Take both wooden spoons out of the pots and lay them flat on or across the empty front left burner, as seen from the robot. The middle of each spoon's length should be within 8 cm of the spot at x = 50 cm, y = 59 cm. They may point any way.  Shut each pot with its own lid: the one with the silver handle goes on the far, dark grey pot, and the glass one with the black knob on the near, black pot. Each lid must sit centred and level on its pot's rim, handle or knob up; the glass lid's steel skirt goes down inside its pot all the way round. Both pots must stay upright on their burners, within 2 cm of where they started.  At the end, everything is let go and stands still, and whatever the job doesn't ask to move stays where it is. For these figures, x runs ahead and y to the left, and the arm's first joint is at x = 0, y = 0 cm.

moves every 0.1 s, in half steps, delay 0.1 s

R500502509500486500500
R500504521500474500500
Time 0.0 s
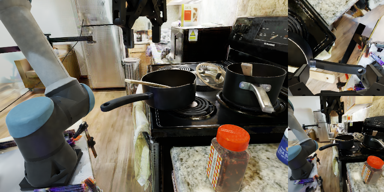C526 R502515346499600501434500425085

R501506539500446500500
R499510555500422500500
R499514571500398500493
R498518580500382500493
R497518586500370500490
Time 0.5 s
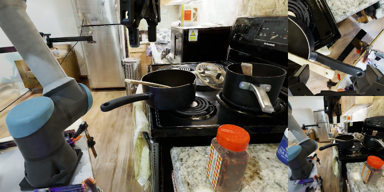C526 R503516352499600500459500409085

R498520589500366500490
R497520590500362500493
R496522592502360501494
R497520590502366501494
R496520588502374501494
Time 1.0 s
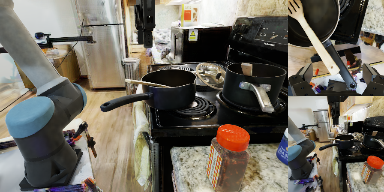C526 R503518365500600500528500404074

R497518574500394500500
R497516563500414500500
R497514542499442502500
R497512526499464502500
R497510514499480502500
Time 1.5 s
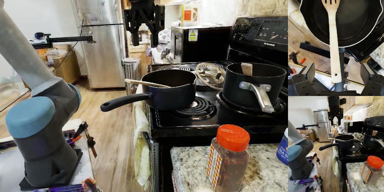C526 R503519375501600500572499430069

R498508508501490503500
R497506505
R498506503
R496506502
R497504501
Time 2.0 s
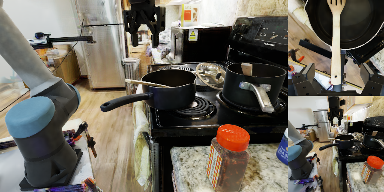C526 R502520377500600500576500435069

R497504501
hold
hold
hold
hold
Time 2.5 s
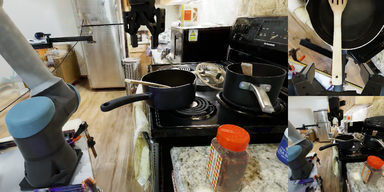C526 R502521377499600500576501435069

hold
R497514494493500505500
R493528489485500510500
R482558478472500521491
R476582470463500529491
R470602464456500537486
R466612460452500539486
R466610462458500533491
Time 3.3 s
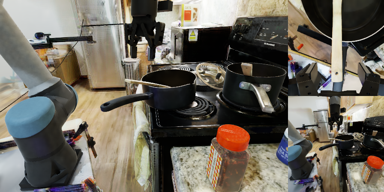C526 R499530374488598486576500435061

R468602463465500529493
R474588469477500519500
R478574474486500513500
R485552482492500507500
R493532489
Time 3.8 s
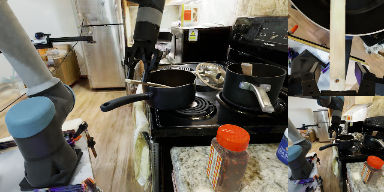C526 R495544369474592471576500435053

R497518494
R500508496
R501504498
hold
hold
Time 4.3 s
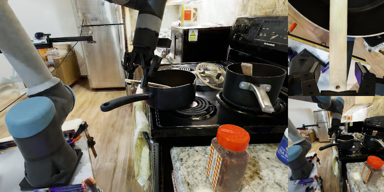C526 R494547368473591469576500435053

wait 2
R500500500500500500460
R500498500500500500460
R500498500500500500460
hold
R500498500500500500460
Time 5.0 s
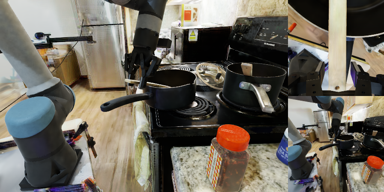C526 R494547368474591469576500435034

R500498500500500500473
R500498500500500500477
R500498500500500500477
R491482488506500494477
R480466475510500490490
R463438456520500481490
R447416440526500475490
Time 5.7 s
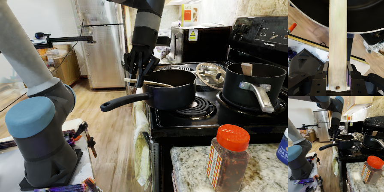C526 R493545366475592471576500435023

R445410450528500472490
R449412469528502472490
R472438521522504478490
R495460569517508482490
R519482624512512486490
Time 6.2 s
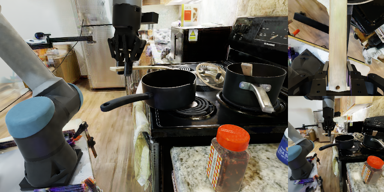C526 R487533361487598483575499434023

R535494665509514489490
R546502694508516491490
R552508712508518491490
R555510723508518491490
R556512725508520491490
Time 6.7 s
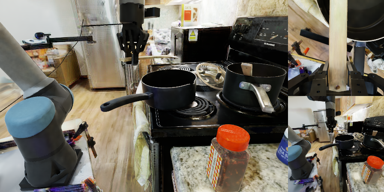C526 R493532388492599489569498428023

R556512728508520491490
R556512728508520491490
R555512730508518491490
R555512730508518491490
R555512730508518491490
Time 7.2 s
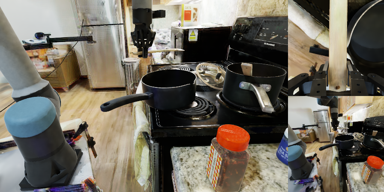C526 R502534421496600493561497421023

R555512730508518491490
R556522725507518492490
R555530723507518492490
R551552709506516494490
R547572695506514494490
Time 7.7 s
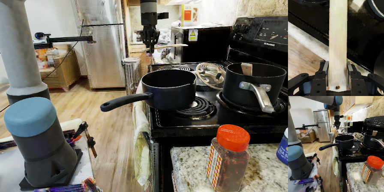C526 R510537455500600497553497415023

R540600668505510496490
R536620647504506498490
R530636625
R526646612
R520640585
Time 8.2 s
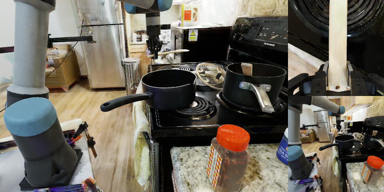C526 R516551476501600498550498413023

R514632564
R508608542
R504588525
R499560513
R499540506
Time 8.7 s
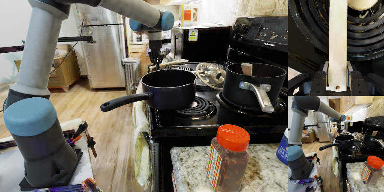C526 R518570485502600499549498413023

R498524503
R496514502
R496510502
R497508501
R497506501
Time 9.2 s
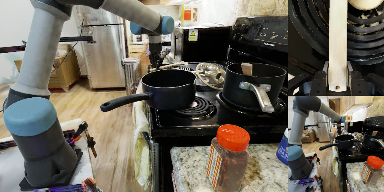C526 R518572486502600499549498413023

R497504501
hold
hold
hold
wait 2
R500498500500500500524
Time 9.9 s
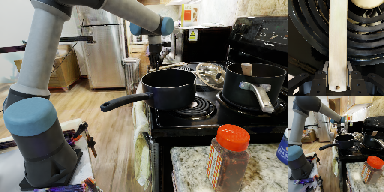C526 R518573486501600499550498413023

R500498500500500500524
R500498500500500500524
R500498500500500500524
R500498500500500500518
hold
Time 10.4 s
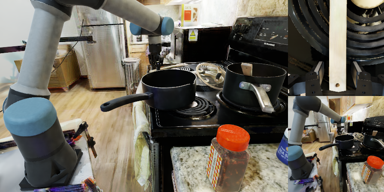C526 R518573486501600499550498413045

R502476501
R502454501
R510416487
R517382475501498498500
R539376432501494498500
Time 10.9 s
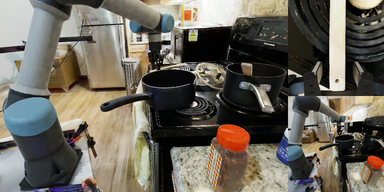C526 R518569485501600498550498413047

R561380394501490498500
R579392361501486498500
R592404338501484498500
R597414325500482500506
R600418317502482501506
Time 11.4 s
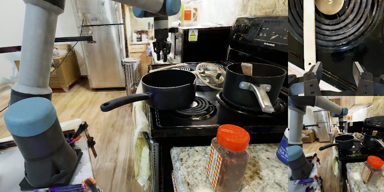C526 R527552470501600499554498416047

R602422314502480501508
R600422313502480501508
R600422313500480500505
R600424313500482500500
R600422313500482500505
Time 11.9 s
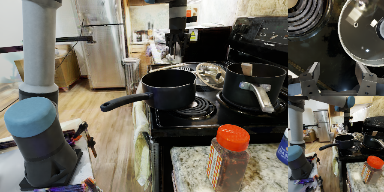C526 R542541443501600499563499422055

R602420314500482500500
R603420312500482500505
R603418312500482500505
R603418312501482498500
R602418314503482499500
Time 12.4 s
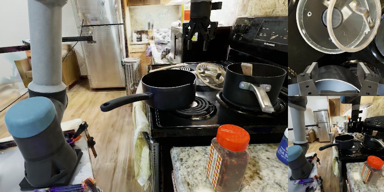C526 R558529415500600499570499428060

R602422314503480499500
R602424314502480501500
R599428319500482500505
R595430326500482500505
R580442352500486500506
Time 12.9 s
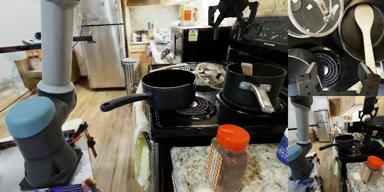C526 R573518388500600500577500436062

R566452376500488500506
R546468416500492500500
R529480445
R517490470
R510494483
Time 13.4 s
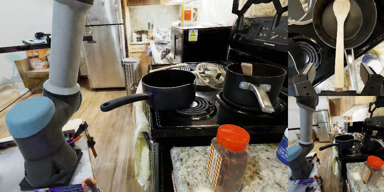C526 R582511371500600500580500440068

R505498491
R504500493
R502500497
hold
hold
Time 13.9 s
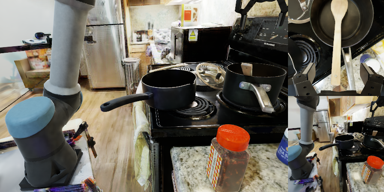C526 R583511370500600500580500441068

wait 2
R498514496492502507500
R493526492483502513500
R487554486466504527493
R481576480453504538493
R475596474441506547487
R471608470434506552487
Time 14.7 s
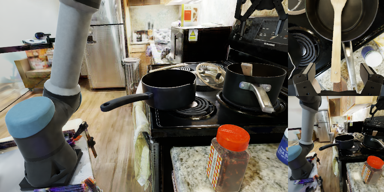C526 R581516368490599489579501439065

R469608466438506548491
R469606466445504540492
R470592467461502528500
R473580471474502517500
R480558479485500510500
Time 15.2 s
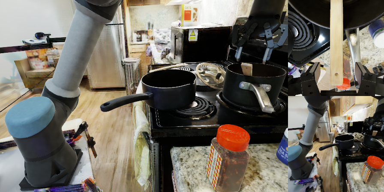C526 R577532362468587462577500437053

R485538487493500505500
R490522494
R494508499
R496502500
hold
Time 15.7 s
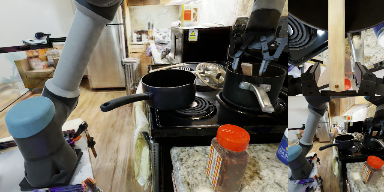C526 R575538360465584458577500436053

hold
hold
hold
hold
hold
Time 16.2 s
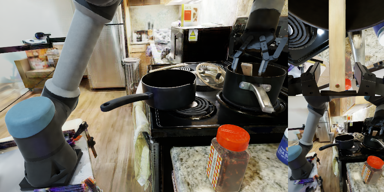C526 R575538360466584458577500436053

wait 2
R500500500500500500460
R502500501500500500460
R502500501500500500460
hold
R500500500499500502460
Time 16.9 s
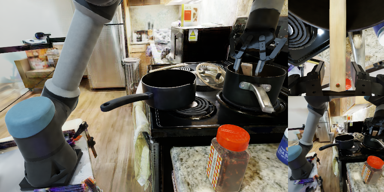C526 R575538360466584458577500436034

R500500500499500502473
R500500500499500502478
R501502498500500500478
R492488486507500495478
R478472474513500489490
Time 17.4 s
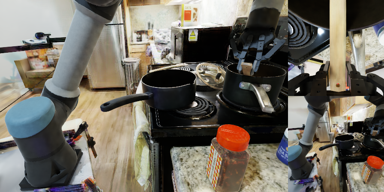C526 R575537360465584458577500436022

R459444451524500479490
R442418432532500472490
R432406429538500466490
R425400430540502466490
R429424475534504469490
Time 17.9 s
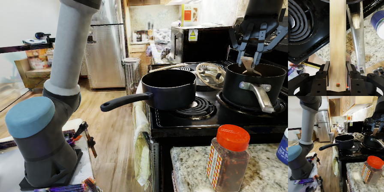C526 R568528352476592471577500436022

R434448520529506473490
R436480583522510478490
R439504631517514482490
R438520669513518485490
R436528694510520487490
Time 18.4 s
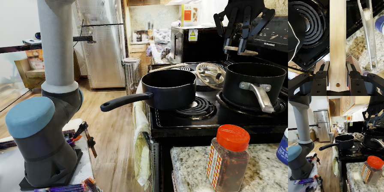C526 R559523361487598484574499433022

R435534707510520487490
R434536713510520487490
R433538715510520487490
R432538717511520488490
R432538717511520488490
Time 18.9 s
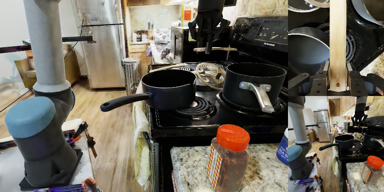C526 R550528393492599489566498425022

R432538717511522488490
R433538718511522488490
R433540718510522490490
R434546716510520490490
R435550711510520490490
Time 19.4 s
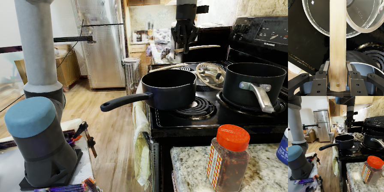C526 R541533422497600495558498419022

R439566700508516491490
R442578690507514492490
R448598668506510494490
R453614651505508496490
R460628631504506498490
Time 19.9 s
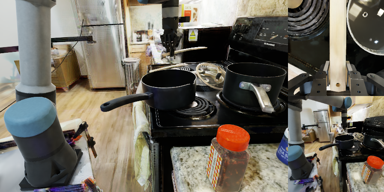C526 R533543452501600499551499414022

R463638617
R470636589
R477632565
R484610539
R490590522
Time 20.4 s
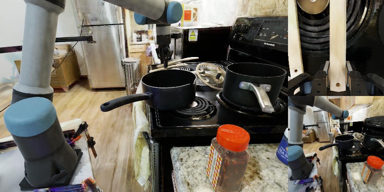C526 R528562468502600500549499413022

R492560509
R494538503
R495522501
R496514500
R496508500
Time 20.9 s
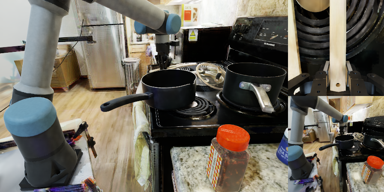C526 R527570470502600500549499413022

R498506499
hold
hold
hold
hold
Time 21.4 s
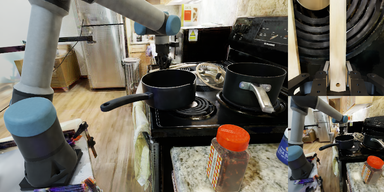C526 R527571470502600500549499413022

hold
R500498500500500500521
R500498500500500500521
R500498500500500500521
R500498500500500500521
R500498500500500500516
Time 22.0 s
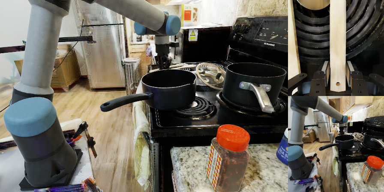C526 R527571470502600500549499413034

hold
R500476500502494501500
R502454501502488504500
R507408495506474506500
R515370490508464509500
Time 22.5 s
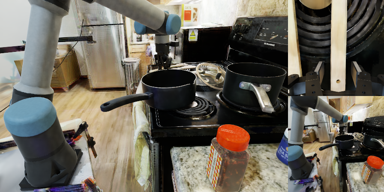C526 R527570470501600500551500414042

R543352465514450512505
R570344441517442514505
R603372409519438515507
R627400386519438515507
R645428371517440514505
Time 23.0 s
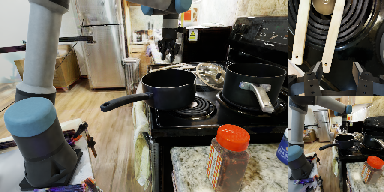C526 R534550464493600506571509430047

R655450363517440514500
R660464357517442514500
R663472356516442516500
R664476354516444516500
R665478352516444516500
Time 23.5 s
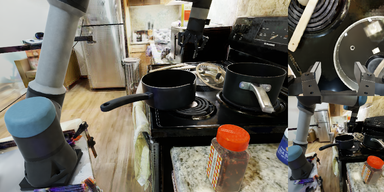C526 R557542444482598511588521456051

R657480357515446513506
R652480363515448513506
R628484384512456511507
R606488404510464510507
R570494434506476506500
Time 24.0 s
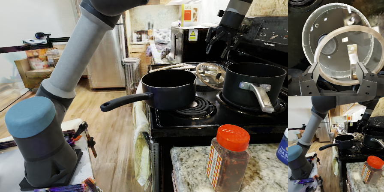C526 R580539424472595512594530484057

R543498458504486505500
R523500476502492501500
R512500486
R507502492
R505502496
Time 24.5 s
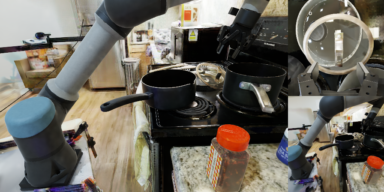C526 R587538417469594511594532492058

R504502498
hold
hold
hold
hold
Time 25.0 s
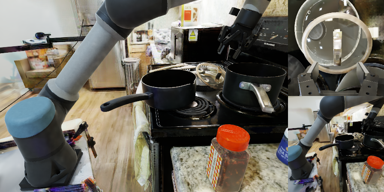C526 R588538417469594511594532493058

hold
R494514503
R488530505
R481554510503498499493
R472572512503496499493
R469578514503496499491
R469578514
R471568514
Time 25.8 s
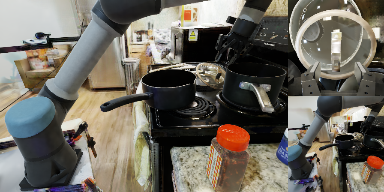C526 R585547418468594512594532493052

R474558513
R481540510
R486522508
R490510506
R493502505
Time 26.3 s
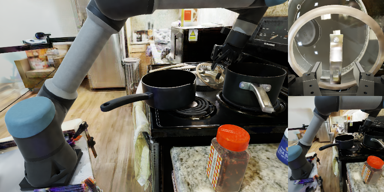C526 R582556419468594512594532494049

R495498504
R495496504
R495494504
R496494502
R499496502
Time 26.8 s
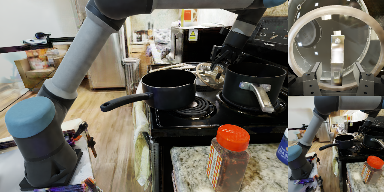C526 R582556419469594512594532494049

hold
hold
hold
hold
R501500498500500500460
R501500498500500500460
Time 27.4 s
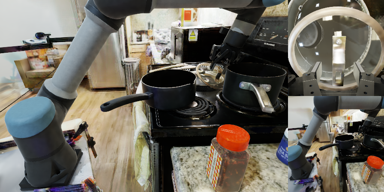C526 R582556419469594512595532494049

R501500498500500500460
hold
R501500498500500500464
R500500500500500500477
R500500500500500500484
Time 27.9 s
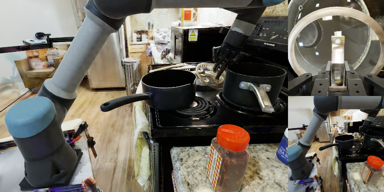C526 R582556419469594512595532494016

R500500500500500500484
R495488513500500500484
R488474525
R480454539
R475438552497500498490
R473412551480500486490
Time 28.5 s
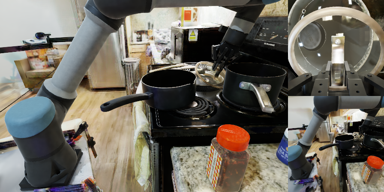C526 R581553422469594512594532494016

R475392548464500475490
R478376538448500461490
R483364530437500453490
R502376501439500454490
R518390476446500458490
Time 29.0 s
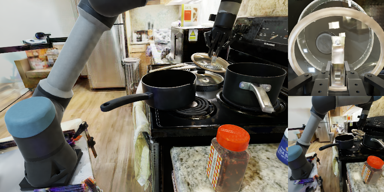C526 R577539428481598493598518490016

R542422439462500469490
R561450410475500479490
R575474389486500488490
R583488375492500493490
R589498369
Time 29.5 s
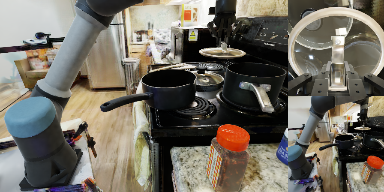C526 R584528418496596473599501488016

R590506367
R581508383
R569508399
R549506431
R532504456
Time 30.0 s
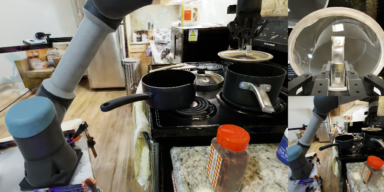C526 R597528399497596472599500488016

R518504476
R510504487
R506502494
R504502498
R503502499
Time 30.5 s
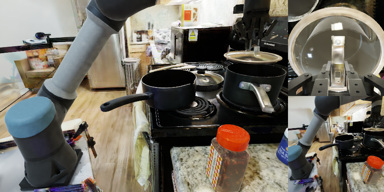C526 R599529396497596472599500488016

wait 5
R498502483
R497506466
R495510449
R492514438
R492520445
R493524457
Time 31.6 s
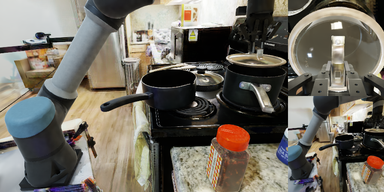C526 R599531391497596472599500488016

R494526471
R495528481
R494526490
R495526493
R495518497
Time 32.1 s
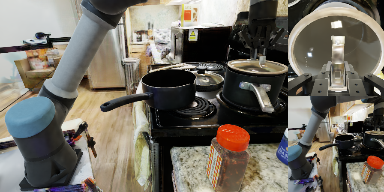C526 R599535386497596472599500488016

R495510497
R497502498
R497498498
R497498498
R496498500
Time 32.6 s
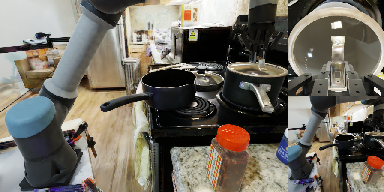C526 R599537386497596472599500488016

R496498500
hold
hold
hold
hold
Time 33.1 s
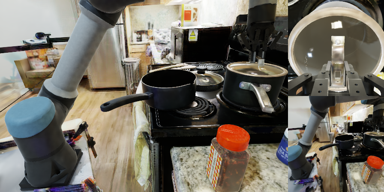C526 R598537386497596472599500488016

hold
R502498501499500502526
R502498501499500502526
R502498501499500502526
R502502501499500502526
R502504501499500502519
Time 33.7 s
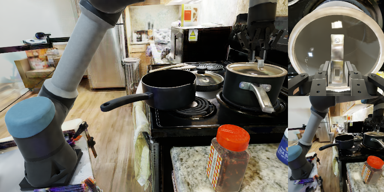C526 R598536386496596472599500488031

R502506501500500500505
R500486500
R499464502
R494444510503502499500
R487428518503504499500
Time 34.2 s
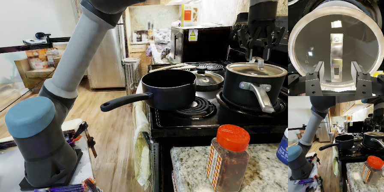C526 R598535386496596472599500488042

R470446548508510498507
R453468574514516496507
R432496611519522495514
R414510638523528492514
R402522656526532492515
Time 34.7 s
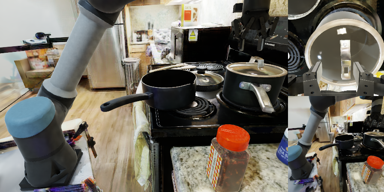C526 R594529394496597477598500482049

R393528667528536491514
R391538670528536491516
R391546670528536491515
R402566651526532492516
R413584632523528492515
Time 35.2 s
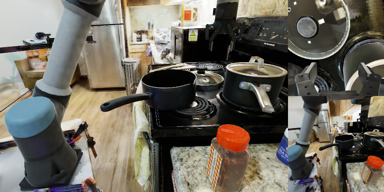C526 R579534419497600491593499464067

R435588594516520496511
R454586564511514497510
R470562536508508498500
R483540518
R491520508
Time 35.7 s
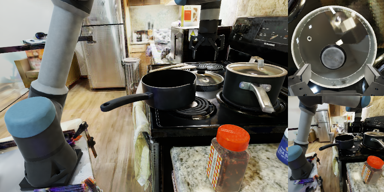C526 R570547433499600499589500455081

R494508503
R495502501
R495498501
R497496501
hold
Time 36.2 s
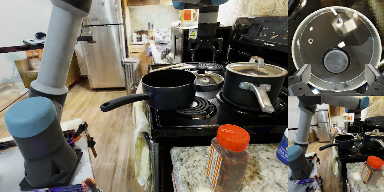C526 R569549433500600500589500454081

hold
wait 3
R500516500
R500530500
R499548502
R499562502
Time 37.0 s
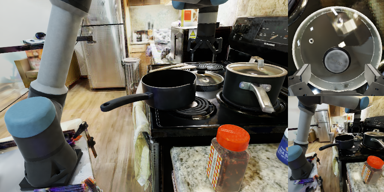C526 R569549434500600500589500454081

R499566502
R500564500
R500550500
R500536500
R498526499
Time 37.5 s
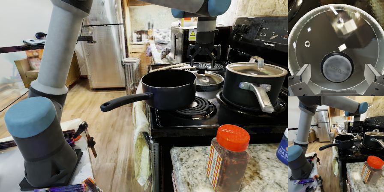C526 R569557434500600501589500454081

R498518499
R498514499
R500508500
hold
hold
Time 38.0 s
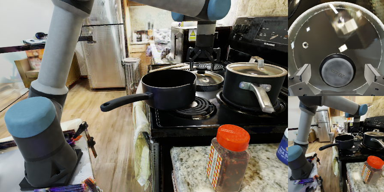C526 R569559434500600500589500454081

hold
R500496500
R500496500
R500496500
R500496500
R500496500
R500496500
R502496501
R502494501500498500460
R500494500500498500460
R500496500500498500460
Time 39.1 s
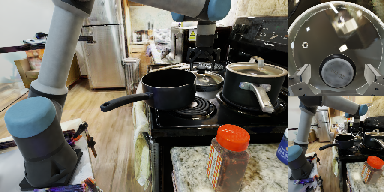C526 R569559434499600500589501454081

hold
R500498500500500500460
R500500500500500500460
R500500500500500500460
R500500500500500500460
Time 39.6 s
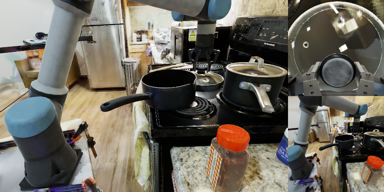C526 R569559434499600500589501455048

R500480500500500500460
R500460500
R500422500
R500388500
R492360493
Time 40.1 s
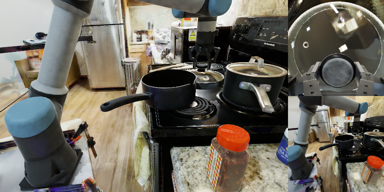C526 R569555434499600500589501455048

R483342486
R459346463502502497490
R436354443505502496490
R409390418506502494490
R387420399508500493490
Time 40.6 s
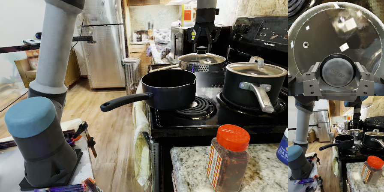C526 R564533430500600501589500455048

R372458385509500492490
R363482378509500492490
R357500375509500492490
R356508374509500492490
R360514378509500492490
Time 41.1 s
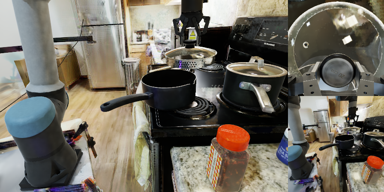C526 R546525414504600505589499455048

R367516382509500492490
R388514402508500493490
R406514419507500495490
R437510445505500496490
R462508467
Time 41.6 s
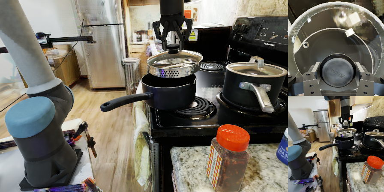C526 R527527397508599510589497455048

R480506482
R492506491
R497506494
R499504497
hold
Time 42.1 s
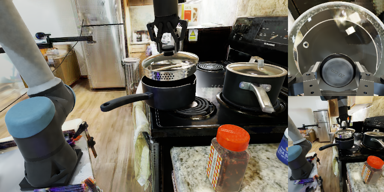C526 R523527394509599510589497455048

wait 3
R498512492
R494522483
R492530477
R491534476
R491534479
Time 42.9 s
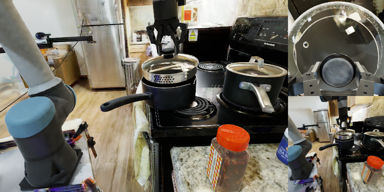C526 R523530392509599511589497455048

R492532482499500502490
R494532490495500504490
R499534497490500506490
R502536504486500508490
R505540507483500509490
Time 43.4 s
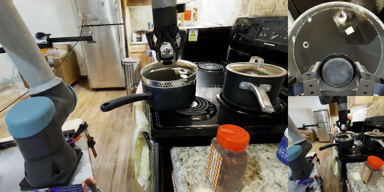C526 R522535390507599508589497455048

R506540510486500508490
R507538508488500505490
R506528506492500502490
R504518505
R501512503
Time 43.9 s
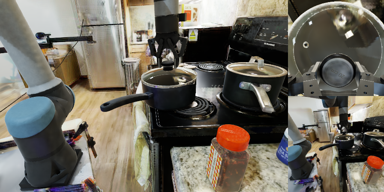C526 R523540391504600502589497455048

R499506502
R499504502
hold
hold
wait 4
R501498498502500501528
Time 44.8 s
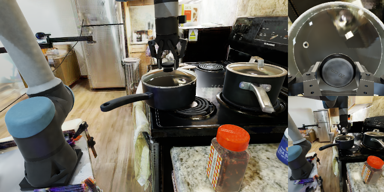C526 R523541392504600501589497455048

R501498498502500501528
R500498500502500501528
R501498498500500500528
R501498498500500500524
R501498498500500500510
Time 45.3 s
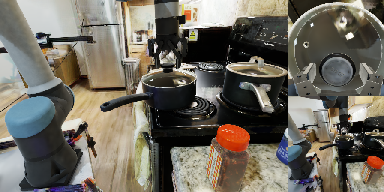C526 R523541392504600502589498455071

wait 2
R500484500
R500470500
R500440500498500503500
R499414502
R499394502497500505500
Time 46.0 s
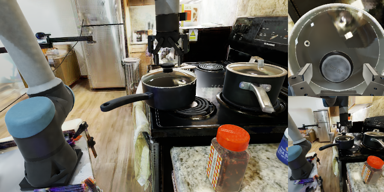C526 R523538391503600502589498455077

R499384502497500505500
R499396502497500505500
R499410502
R499438502
R499462502
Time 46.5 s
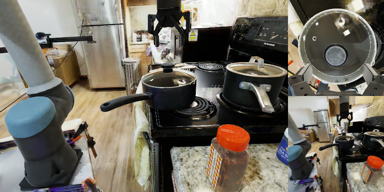C526 R523522391501600500589499455077

R499480502
R499492502
hold
hold
R499504502
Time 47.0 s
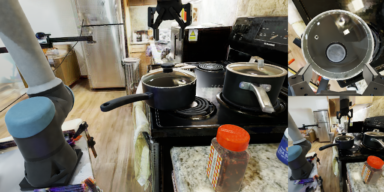C526 R523518391500600500589500455077

R499504502
R500504500
R500504500
R500504500
hold
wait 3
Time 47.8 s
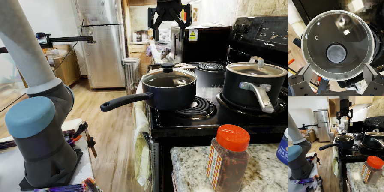C526 R523519392500600500589500455077

hold
hold
hold
hold
hold
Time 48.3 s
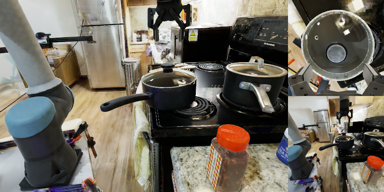C526 R523519392500600500589500455077

hold
hold
hold
hold
hold
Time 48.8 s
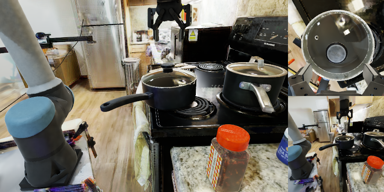C526 R523519392500600500589500455077

done
